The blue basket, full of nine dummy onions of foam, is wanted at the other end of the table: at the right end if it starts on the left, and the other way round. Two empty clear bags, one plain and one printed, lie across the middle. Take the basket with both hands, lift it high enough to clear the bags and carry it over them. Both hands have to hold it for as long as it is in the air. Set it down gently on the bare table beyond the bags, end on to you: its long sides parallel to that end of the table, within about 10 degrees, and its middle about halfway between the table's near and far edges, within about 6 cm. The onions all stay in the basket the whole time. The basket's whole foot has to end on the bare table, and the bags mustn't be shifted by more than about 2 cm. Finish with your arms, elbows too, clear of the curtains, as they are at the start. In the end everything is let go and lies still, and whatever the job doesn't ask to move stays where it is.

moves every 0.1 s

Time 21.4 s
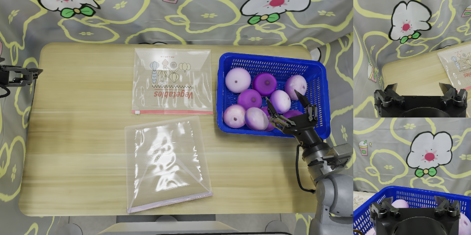C574 R576679318473526593596501527088e588690163 L417641318516583554596500471088e413550191

R492500507502496502500
R483499514504493503500
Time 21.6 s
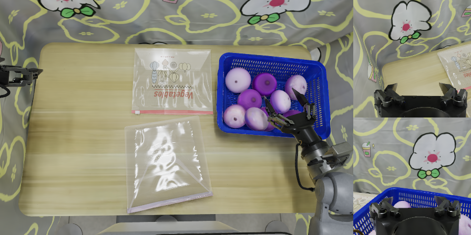C574 R573678320470524592595502531088e589690165 L417641318516583554596500471088e414549192

R473500525505488504494e531496526 L500500500500500500495e523490507
R464500532506484505494e539495538 L500500500500500500494e529487509
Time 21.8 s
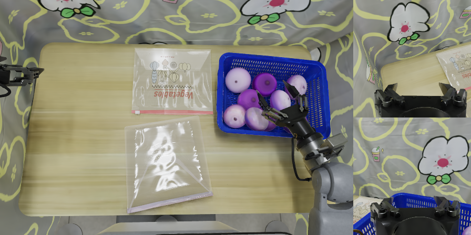C574 R566677325459518590591503541085e595689171 L417641318516582554596500471086e417548192

R460503538506481504493 L496502499499499501493
R456502542506480503500
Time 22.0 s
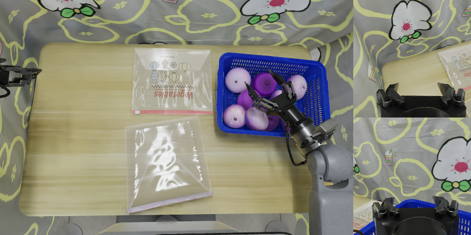C574 R557677333446513583584503554081e603690183 L417641318516583554596500472082e419547193

R457500544504480499495 L501499500500500500495
R457500543503480496500 Le520493506
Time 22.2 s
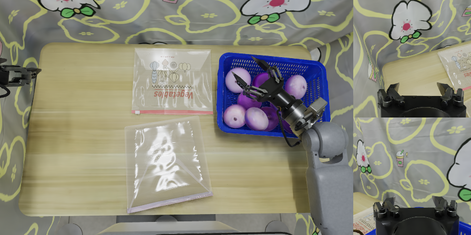C574 R549678340437511577577502564079e608690194 L417641318516583554596500472080e419547193

R462497541502482492495 L501500500500500500495e519493506
R466499537500484490500 L498501500
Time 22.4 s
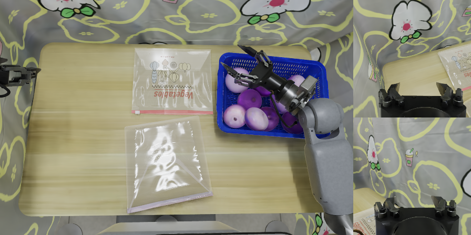C574 R539677350425515565565496576076e612687214 L417641318515583554596501472077e422546194

R471496532499485487495 L501500500500500499495
R475498529497486485500
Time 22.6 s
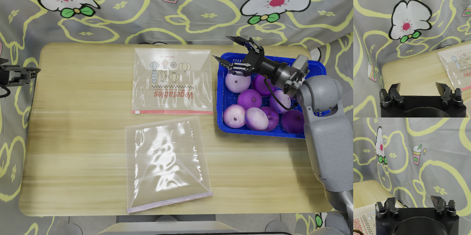C574 R532677355420524555555491583073e614683229 L417641318516583554596500472074e422546194

R481495525496487483495 L500499501501500500495
R484496521495488481500
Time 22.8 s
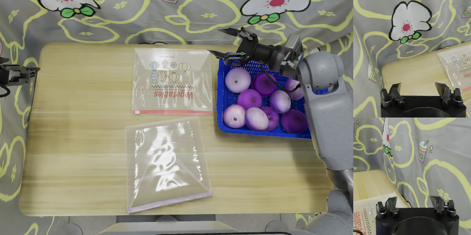C574 R528677360419537546545488588070e613677242 L417641318516583554596500472071e423545195

R489495517495489479495 L500501499500500500495e507498503
R491495513494489478500 Le506498503
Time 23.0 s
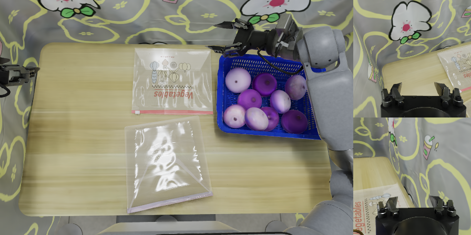C574 R526677362423552537535485593068e613668254 L417641318516583554596500472069e424545195

R495495508493489476495e493446551 L500501500500500500495
R500495505493490475500e491439547
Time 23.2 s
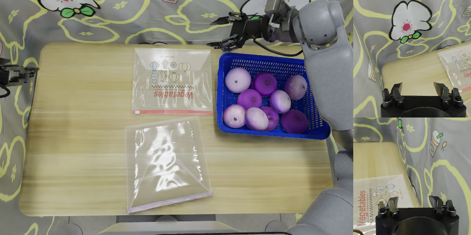C574 R525677363431567527524486596065e611658264 L417641318516583554596500472066e424545195

R506496501494492476495 L501500500500502501495
R508497497494493478500 L501500500
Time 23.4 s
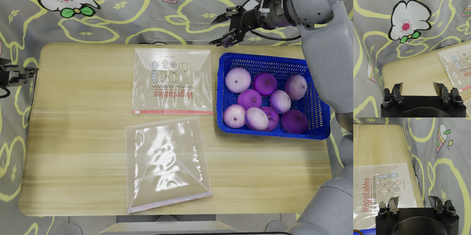C574 R527676362443579520516487598062e609647271 L417641318516583554596501471063e424545195

R509498494494494481495 L504501501500506503495
R509498494495495484500e493452514 L507501502500511506500
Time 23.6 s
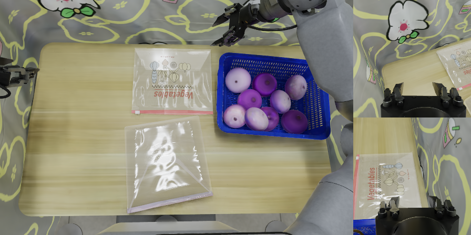C574 R528676360452587513510490599060e606639276 L418642318516583553594504466061e424545196

R512500492495496485495e498444507 L511503502500518510495
R517500491496496484500 L514503503500523513500
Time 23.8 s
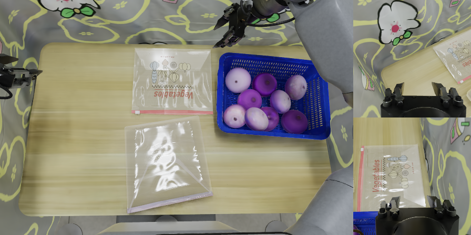C574 R531676358462592509506493600057e606628277 L420643318517585551587511452058e423545197

R516500490497496485495 L517505504500527514495
R513500489497496487500 L519505505501529515500
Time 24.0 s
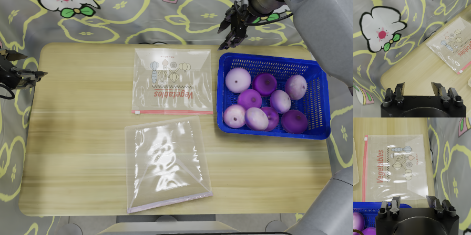C574 R533676356469595506503495600055e605621277 L423643319517586548578518440056e422545198

R514500489497497488495 L521506505501530515495e487503512
R514500490498498489500 L522507504500530515500e487503513
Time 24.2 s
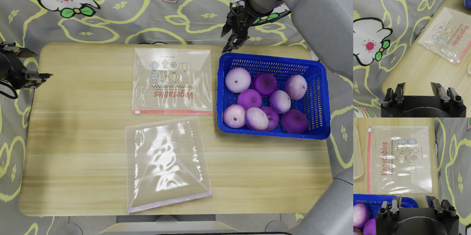C574 R536677354477597503500497600053e603613277 L426645319517587545560527425054e420545201

R514500489498498490495 L525507505501530514494
R513501487498497491500 L525507506502530514500
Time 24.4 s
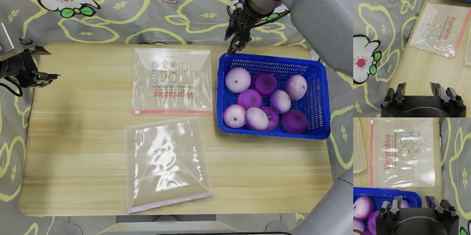C574 R539677352484599501499499600050e602607277 L431646320518589542539533414051e418546204

R513501487499497491495 L526508505501530515495
R514501485498498490500e494473494 L526509505501530515500
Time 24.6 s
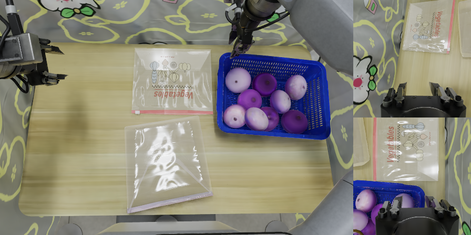C574 R543677348492600499497501600046e601601276 L438648322517590539509538408047e419545208

R514501483498498490500e493473493 L528510506502530515500e500500520
R516501485499498490500 L529511507502530515500e499500521
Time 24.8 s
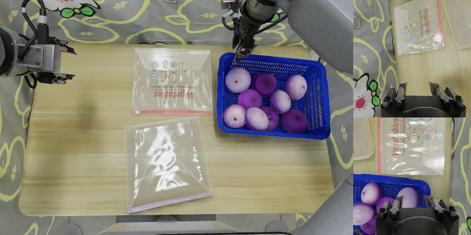C574 R546677345499600498496502600045e600596274 L443651323515592537484539409046e420545212

R518502482499499491500 L534511508502531514500
R519503480499499491500 L535512508503531514500
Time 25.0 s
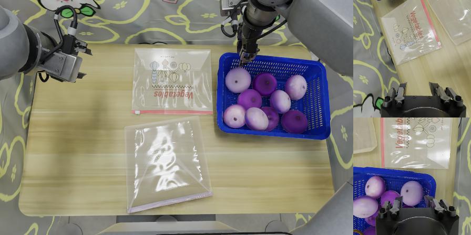C574 R549678341505600497496503600045e600593273 L450653324514592536460539417046e421545217

R522503478499499490500e499478487 L538513508503530514500
R523503477500499490500e499477486 L540515508503530514500e506502529
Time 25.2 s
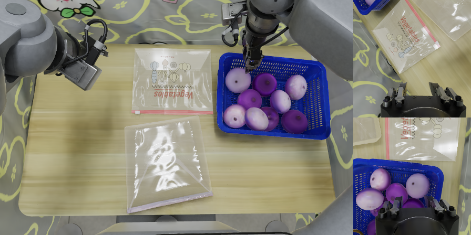C574 R554679337512599496496504600045e600589270 L458656326512593536439535429046e424544222

R525503474501499489500 L544517510504531515500e505504533
R527504471501500489500 L550518511504531514500
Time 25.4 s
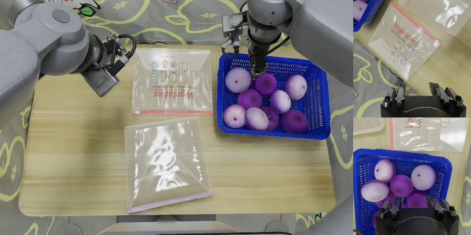C574 R560679332520598497496504600045e601585266 L467659328511593536422530446046e426545229

R531506466501501490500 L555520511503530514500
R534506464502501490500e497464469 L558522512504529513500e521509544
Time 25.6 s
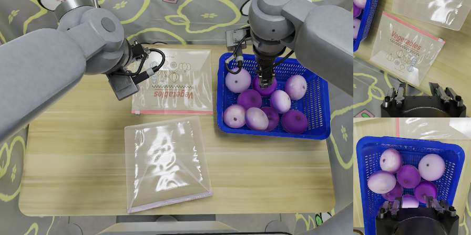C574 R566681325527596498498503600045e602581262 L478663331509593537409523465046e432546236

R535507462503501491500e476440462 L560523513504526512500e518513546
R539503462505501489500 L562524512503522510500
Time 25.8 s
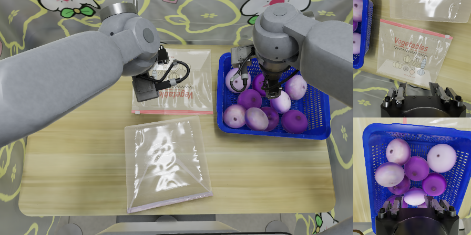C574 R573682318533594501499499600045e597569254 L490668333508592538403516482046e437548245

R541505460505503490500 L562524513503518509500
R538508459505503492500e468459464 L561524514503516507500e533520541
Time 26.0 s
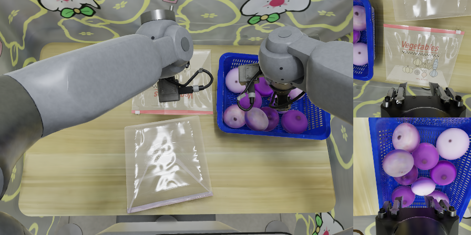C574 R580683310539592504501495600045e592561246 L503673335507592539401510495046e445552253

R539507459507504492500e467464464 L560523515503513505500e512533553
R540507458507504492500 L562524513502509504500
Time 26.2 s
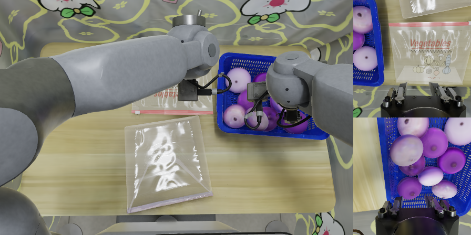C574 R588685303544589509503488599045e586554240 L514678338506591541400506503046e448559263

R535507461506504494500 L558522509501506502500
R529506465506504496500e481484477 L553520507501505500500e497560557
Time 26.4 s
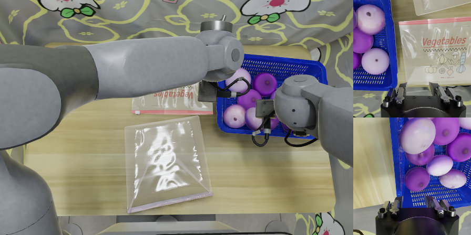C574 R595686296547587512506483598045e583551234 L525682340506591542400503507046e448569275

R523504473505503497500e484488482 L540515507e495558547
R518504478504502497500 L534514503
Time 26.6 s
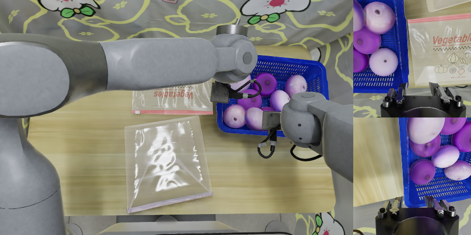C574 R600687291550585515507479598045e580549231 L532685341507591542400503509046e448580284

R511503485503502498500 L523508504
R507503487e485494497 L517506502e499534518
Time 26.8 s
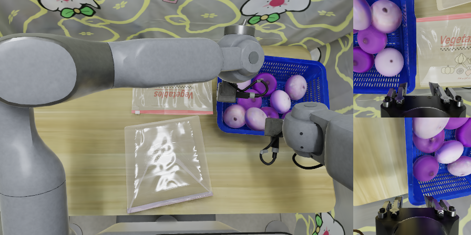C574 R601688288550585516508477597045e579548230 L536687342507591542400504509046e448587288

R504501494e484494499 L508502502e498521511
R502500498 L504501500
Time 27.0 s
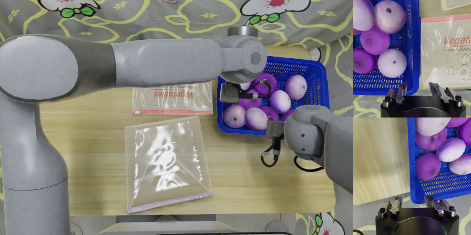C574 R602688288551585515508477597045e576547230 L538687341508591541401505509046e448591290

L500498503
L499498503
L499499502
L499499502
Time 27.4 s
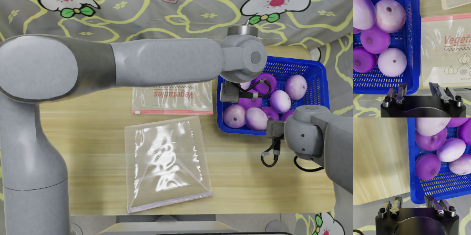C574 R602688288551585515508477597045e576547230 L538687342508591541400505509046e448591290

hold
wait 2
R505506502 L500506504
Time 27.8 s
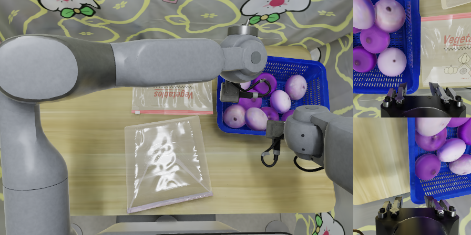C574 R602688288551585516508477597045e577547230 L538687342508591542400505509046e448592290

R510512504 L501513507500499500500
R514519504e492504524 L502522509e499532513
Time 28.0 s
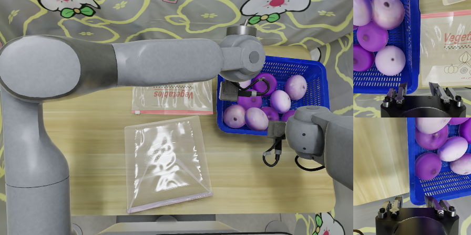C574 R604691289551585516508477597045e577548234 L538690345507590543400504508046e448596292

R515523505501500500500e489506530 L504527509
R515519503 L503525506
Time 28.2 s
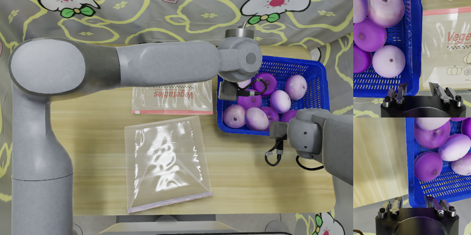C574 R608696290551584517508476597045e575550240 L538695347507590542400504508046e447603294

R510516501 L502519505
R507511502e495505515 L503512503
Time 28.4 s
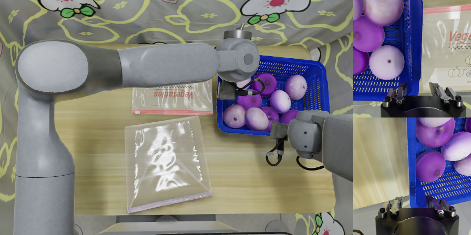C574 R609698290551584517508476597045e576551243 L538698348507590542400504508046e447606295

R506508501e490502512 L503509502
R504503501499500500460 L502505500499500500460
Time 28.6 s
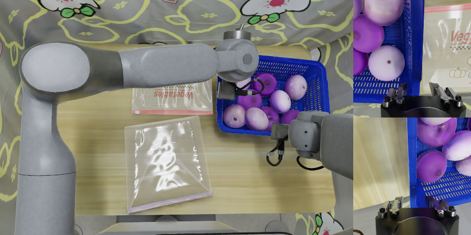C574 R610700290551585516508476597045e574551246 L539700348507590542400504508046e447609296

R501501501499500500460 L501502499500500500460
R501499502500500500467 L501500499500501500467
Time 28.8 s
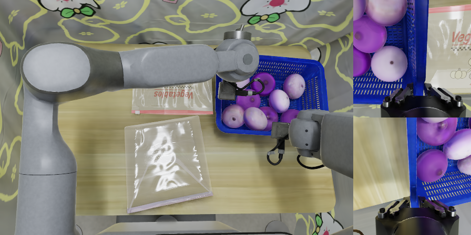C574 R610700291550585516508477597016e574551246 L539700348508591542400505508020e447610296

R501499499500500500485 L500500500500500500482
R501499499500500500484 L500500500500500500482
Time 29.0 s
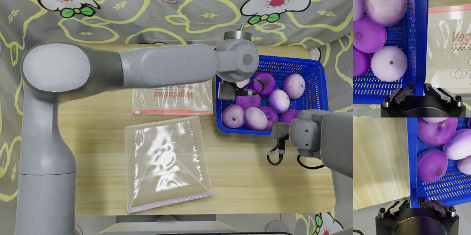C574 R610700291550585516507477597016e574551246 L539700348508591542400505508020e447610296

R501500499500500500484 L499501500500500500482
R501496499 L499496500
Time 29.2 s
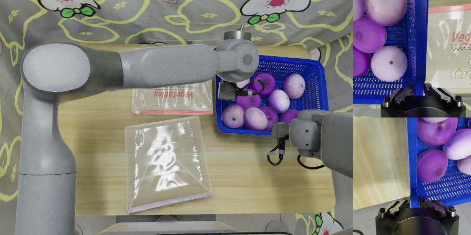C574 R610700290550585516507477597016e573551246 L539700348508591541400505508020e447610296

R501492499 L499492500
R501485500 L500485501
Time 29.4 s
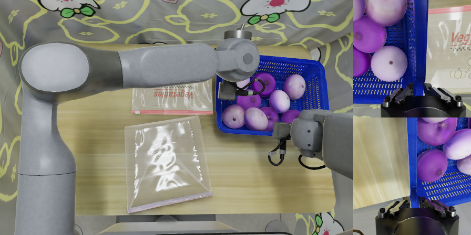C574 R610698290550585516508478597016e573550243 L539698348508591541400505508020e447609296

R501480501 L500480502
R501478502 L500478503
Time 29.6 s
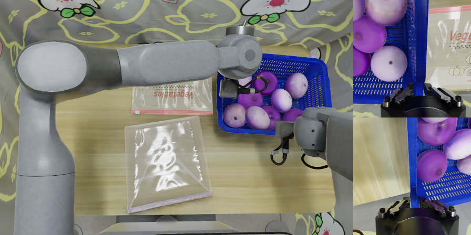C574 R610694290550585515508478597016e571548240 L539695348508591541400505508020e447608296

R501479502 L499478502
R502487502e504496485 L499486502
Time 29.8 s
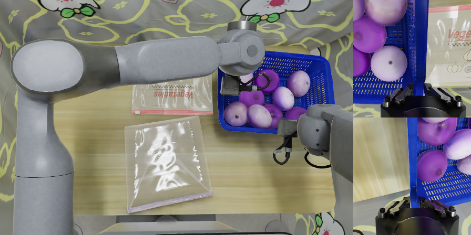C574 R610691290550585516507478597016e570547236 L539691348508591541400505508020e447606295

R502495502e506500494 L499494502
L499498501
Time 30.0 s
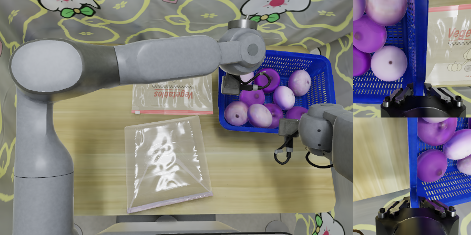C574 R610690290550585516507477597016e571546235 L539691348508591541400505508020e447606295

R501499501 L499498501
R501499501 L499498501
R501499501
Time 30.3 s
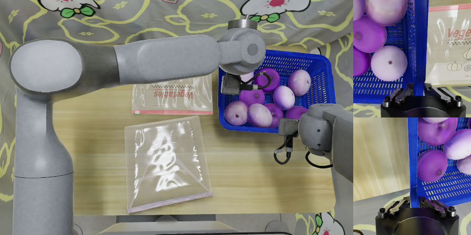C574 R610690290550585516507477597016e571546235 L539690348508591541400505508020e447605295

hold
hold
R501492500 L499493501
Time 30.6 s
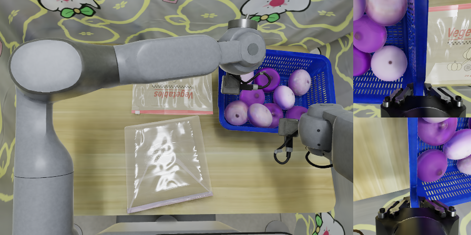C574 R610690290550585516507477597016e570546234 L539690348508591541400505508020e446605295

R501485500 L499487501
R501471502 L499472501
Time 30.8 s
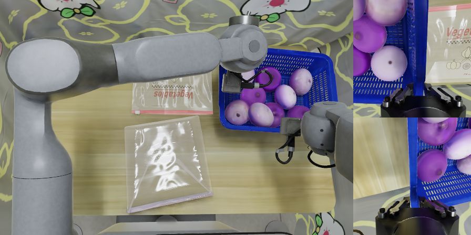C574 R610686290550585516508478597016e569545230 L539686347508591541400505508020e446603295

R500462502e501492458 L498462501
R493455507502497499490e503494451 L484455498501496500490e490463486
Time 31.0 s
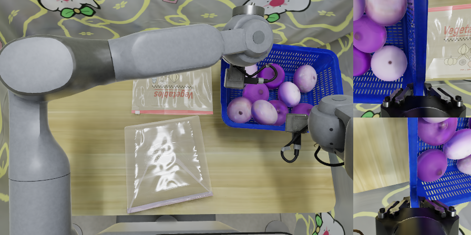C574 R609678290550585516507478597016e569543221 L538678347507591541400505507020e445598293

R484455510502493500490 L470455492501492500490e480455481
R478467515501488500490 L457466486502489501490
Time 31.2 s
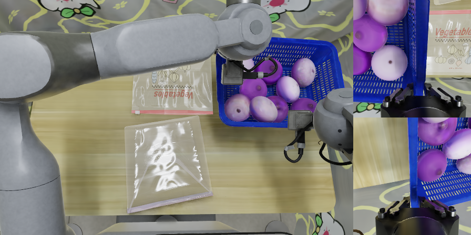C574 R605670292549585520501477597016e569543213 L531670345505591541400505500019e440590289

R476479517501486499490e516504478 L451480479501487501490
R474491517500484500490e529508488 L448494472500485501490e469467476
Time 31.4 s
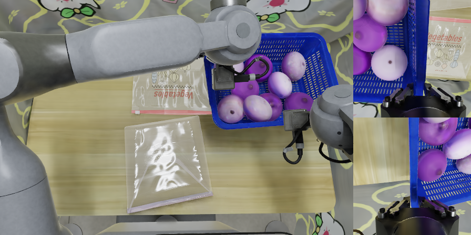C574 R600666296547585525490477597016e571543209 L520667340500591541401505489019e433585286

R473498520501483500490 L448498470501484501490e474463471
R471500521500482500490 L449500469501484502490
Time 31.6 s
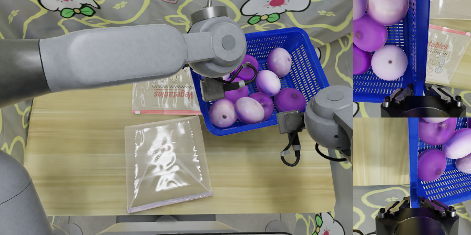C574 R596666299544585530481476595015e574544208 L512666335496591542402505479019e429579281

R471501522499482500490e519506506 L452502466500483501490
R471501524499482500490e523508509 L455502466500482501490e484472470
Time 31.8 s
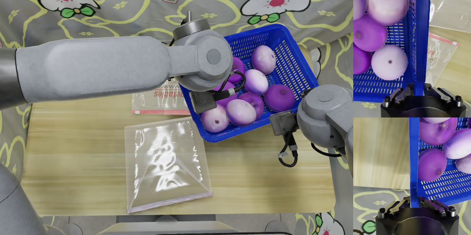C574 R589666305539585536465477591015e578545210 L500666327489591540407505463019e423575276

R469500525500482501490 L457501466500483501490e490466465
R467498527501481500490 L459499468501483501490
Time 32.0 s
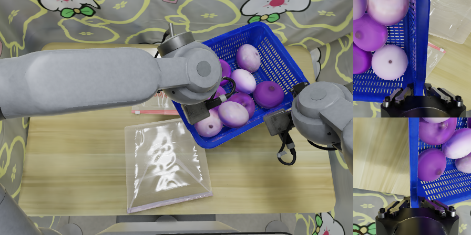C574 R582666310533585541453477585015e580546212 L492666320484591538413505451019e421569269

R465499527500481500490 L461500466501482501490
R462500526499481500490 L463502465500482501490e496476468
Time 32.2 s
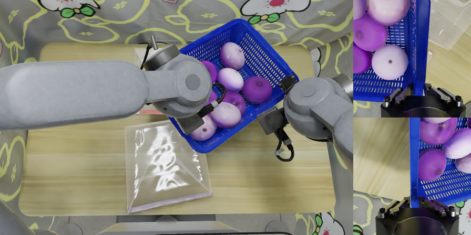C574 R575666316527585545442477578015e581547215 L484666313479591536420505440019e418565264

R461499527500482500490e507504522 L465502466500483501490e500472464
R458498528501482500490e506505523 L465499471501483502490
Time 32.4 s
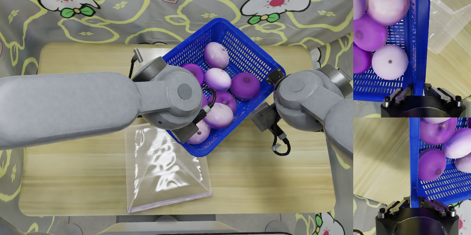C574 R567666321521585549432477570015e582547220 L477666306474591533429505430019e417560257

R456499526500483500490 L468500471500483501490
R454499524500483500490 L469501471500484500490e500481467
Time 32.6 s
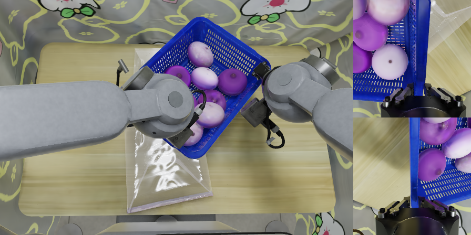C574 R558666326515585551424477561015e581548225 L470666300470591529438505421019e416558252

R453499524500483500490 L470501472500485500490e515469451
R448498524500483500490 L468499475501484502490
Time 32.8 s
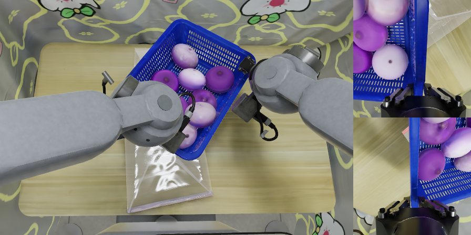C574 R551666330511585552419477554015e580548229 L466666295469591526445505416019e417553245

R444498523500483500490e494506531 L466499476501484502490
R442498520500484500490e495508532 L466499477501485502490e514482455
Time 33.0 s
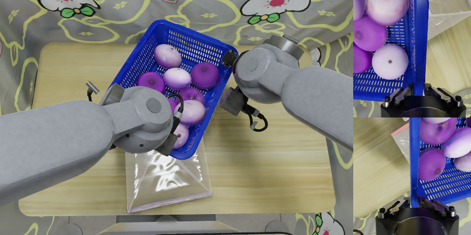C574 R537666336503585553412478541015e577549236 L458666289465591521458504409018e420548233

R441499518500485501490 L466499478501485501490e513486458
R440498517501486501490 L465499481501486501490
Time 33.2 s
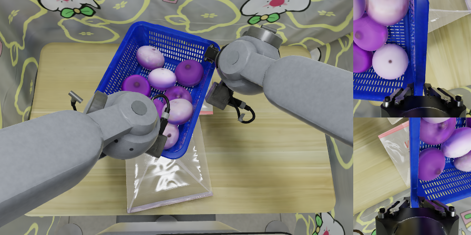C574 R525666339497585553408477532015e575550242 L451666285462591518468505406018e421546225

R441498515500487500490 L465500482500487501490
R441498512500488500490e490514534 L465501482500488501490e506495468
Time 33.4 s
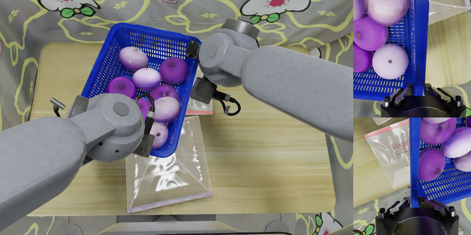C574 R513666342493585552406477524015e570552248 L445666281461591514476505403018e420545220

R440498511500489500490e495518537 L464501484500489501490e510495465
R439499509500490501490 L461500486500490501490
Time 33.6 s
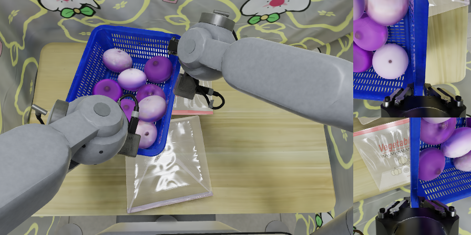C574 R501666344489585552404477517015e569555255 L437666279460591511483505402018e421544213

R438498508501490501490 L460500486500490501490
R439498505500491500490e482519532 L459501486500491500490e510499469
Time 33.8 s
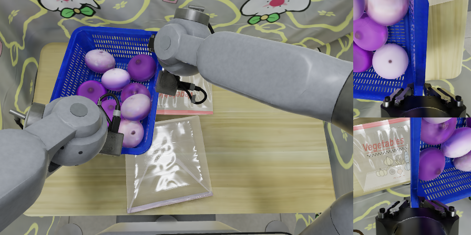C574 R489666346486585551403478510014e563557261 L429666276459591509489505401018e420545208

R439498504500492500490e485525536 L457501487500492500490e517497468
R437502503500493502490 L453503488500492501490
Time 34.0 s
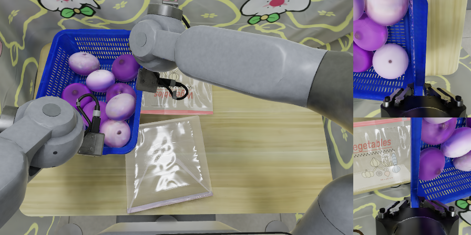C574 R480666346484585550403477506014e561561267 L423666275459591507493505400018e423544202

R440506502500494501490 L454509489500493501490
R450521501500496500490e476532534 L461524490500495500490e499500505
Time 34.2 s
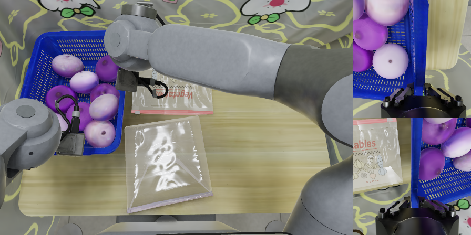C574 R465669347481584550403477502014e553566273 L412668273458591506498506400018e421545201

R459533501500497500490e484542539 L467536492500496500490e502497520
R475543497 L480542491498497500490
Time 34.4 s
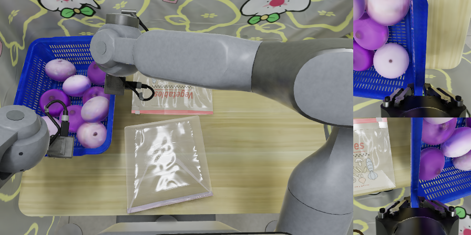C574 R458677348480585550403477501014e550574280 L406676273458591506500506400017e420545205

R488541498 L491544492
R496536499e504535523 L497540495e506499548
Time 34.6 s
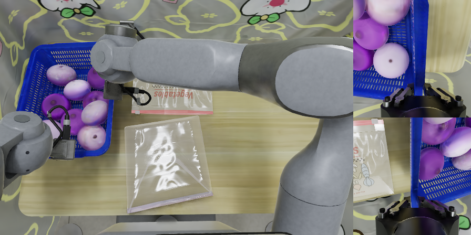C574 R457683348480584550403477501014e548577283 L405682273458591506500506400017e418545212

R498533498e510539524 L499535494e516499547
R498528497 L497527494
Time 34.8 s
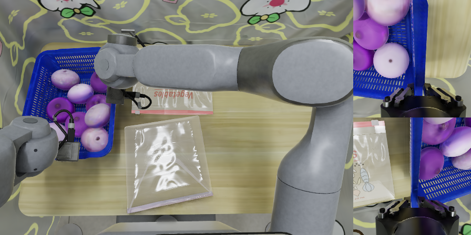C574 R457691348480585549403477500014e550587288 L405691273459591505500506400017e421545222

R498522497 L498523494
R499517499e506524511 L499519496e512503530
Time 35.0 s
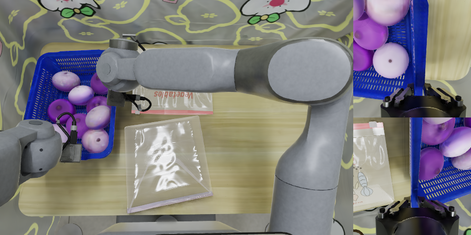C574 R456694348479584550403476500014e549589290 L404694273458591505500506400017e420546227

R501517498e509528512 L500517495e518501528
R501516496 L498512494
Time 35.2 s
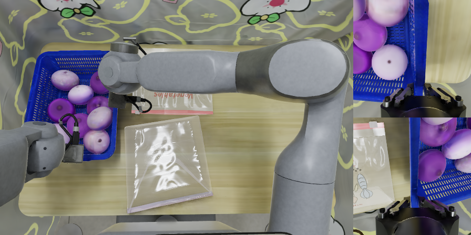C574 R456697348480584550403476500015e552595292 L405698273458591505500506400018e424546233

R500510497 L499509494
R500506498e504512504 L500506494
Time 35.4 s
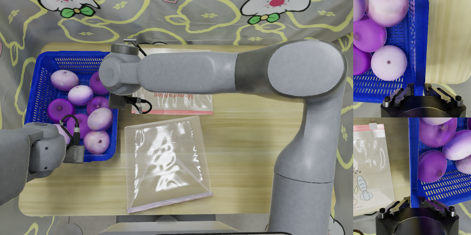C574 R456698348480584550403476500015e552596293 L405699273458591505500506400018e425547235

R500504499e504510504 L500504495e508500506
R501503498 L500502495e508499504
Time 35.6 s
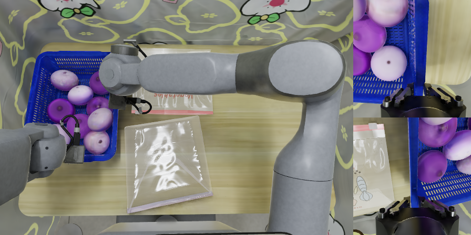C574 R456699348480584550403476500015e552598293 L405699273458591505500506400018e426547235

R501502498 L499501495
R501502498 L500502495
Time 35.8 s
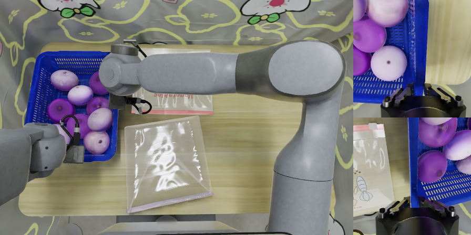C574 R456699348480584550403476500015e552598293 L405699273458591505500506400018e426547235

R501502498 L500502495
R501502499 L500501495
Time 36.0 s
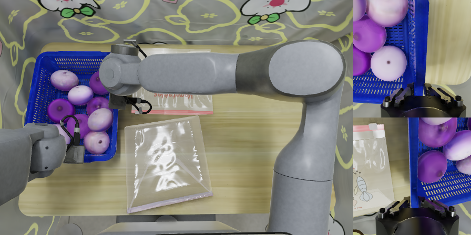C574 R456699347479584549403476500015e553598293 L405699272458591505500506400019e426547236

R501502499 L500501496
L500501497
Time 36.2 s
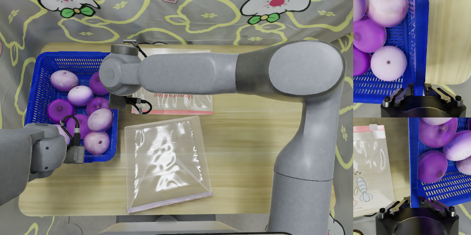C574 R456699347480585549403477500015e553598293 L405699272458591505500505400019e426547236

L500501497
R501501500500500500526 L500501497499500500523
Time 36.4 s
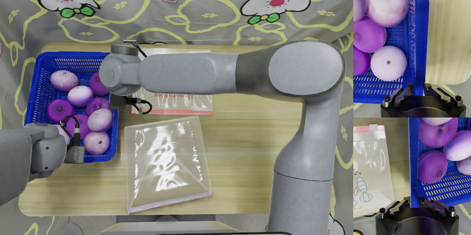C574 R456699347480585549403477500017e553598294 L405699272458591504500505400020e426547236

R501500500500500500526 L500501497499500500523
R499499501500500500521 L499500500500500501519
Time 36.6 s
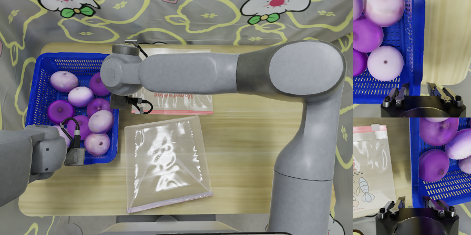C574 R457700347480585549403477500036e553599294 L405700270458591502501503400038e426547236

R497498500500499500506 L499498505502500501505
R497498499 L500499505
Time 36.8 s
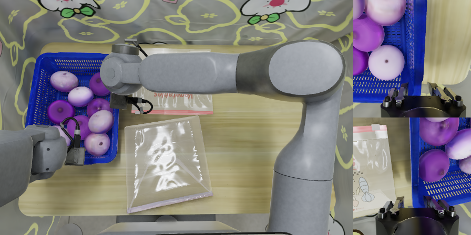C574 R457700347480585549403477500039e553598294 L404700271458591503501504400040e427547236

R497498499 L500499503
R498499499 L500499502
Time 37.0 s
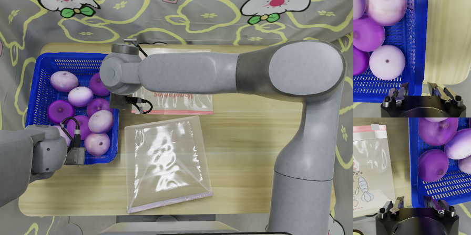C574 R457699347480585549403477500039e553598293 L404700271458591504501504400040e427547236

R500495497 L503494501
R502490494 L505489501
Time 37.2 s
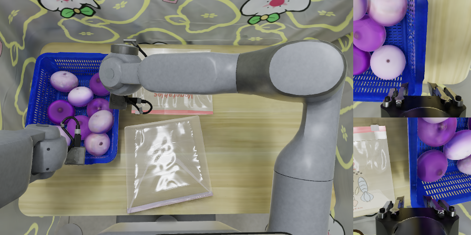C574 R456698347480585549403477500039e553598293 L405698271458591504501505400040e427546234

R504483491e514501500 L508483501
R505479489e517503500 L510478500
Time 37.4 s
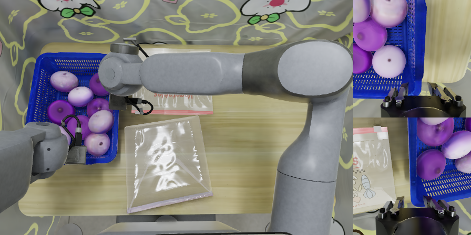C574 R458694345480585549403477500039e556597293 L407694271458591503501504400040e429545229

R505477486 L511474501
R505475485 L511471501
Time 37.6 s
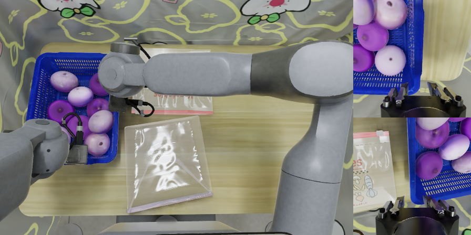C574 R458689342480585549403477500039e558596292 L409689270458591503501504400040e432543222

R505472488500500500522 L510470502501501500522
R505473488500500500522e514497497 L509470503501501500522e497499461
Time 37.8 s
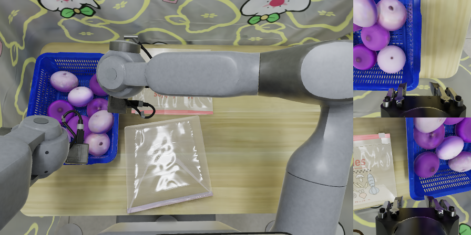C574 R459683340480585549403477500052e560594291 L411683269458591503501503400053e433542214

R504477491501500500537e513502499 L507475503501500500536e491501469
R502483492500499501526 L507480504502500499525
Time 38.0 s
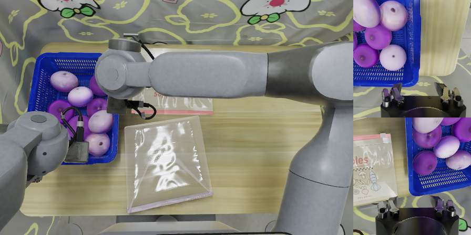C574 R460679338480585549403477500073e563594291 L412678270458591503501504400075e432542209

R502491496499499500515 L503488503501500500515
R502496500 L501496502
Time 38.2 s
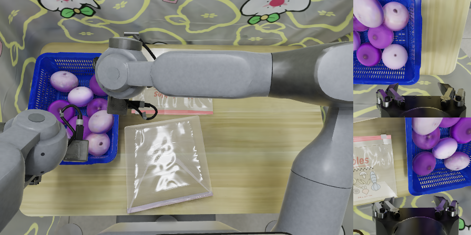C574 R460677337480585549403477499082e563594290 L413676270458591503501504400083e432542206

hold
hold
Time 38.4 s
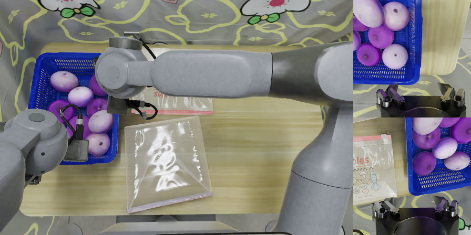C574 R460677337480585549403477499082e563594290 L413676270458591503501504400083e432542206

hold
hold
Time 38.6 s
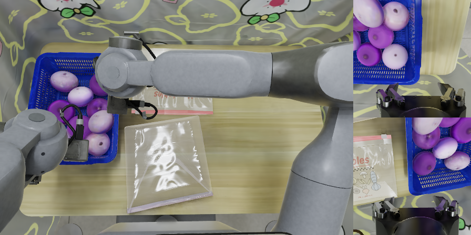C574 R460677337480585549403477499082e563594290 L413676270458591503501504400083e432542206

hold
hold
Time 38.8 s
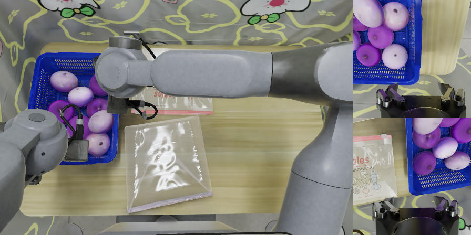C574 R460677337480585549403477500082e563594290 L413676270458591503501504400083e432542206

hold
hold
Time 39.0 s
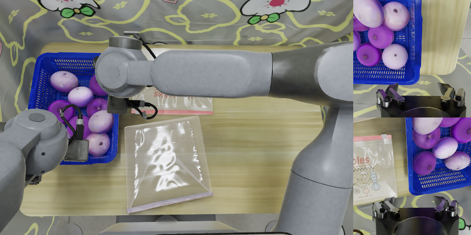C574 R460677337480585549403477500082e563594290 L413676270458591503501504400083e432542206

hold
hold
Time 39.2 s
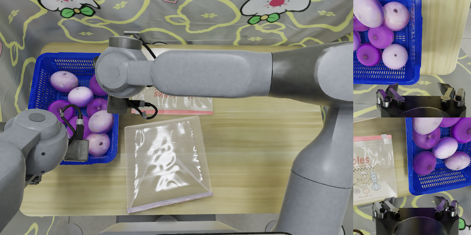C574 R460677337480585549403477500082e563594290 L413676270458591503501504400083e432542206

hold
hold
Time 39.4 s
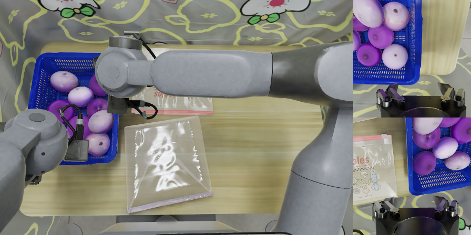C574 R460677337480585549403477500082e563594290 L413676270458591503501504400083e432542206

done
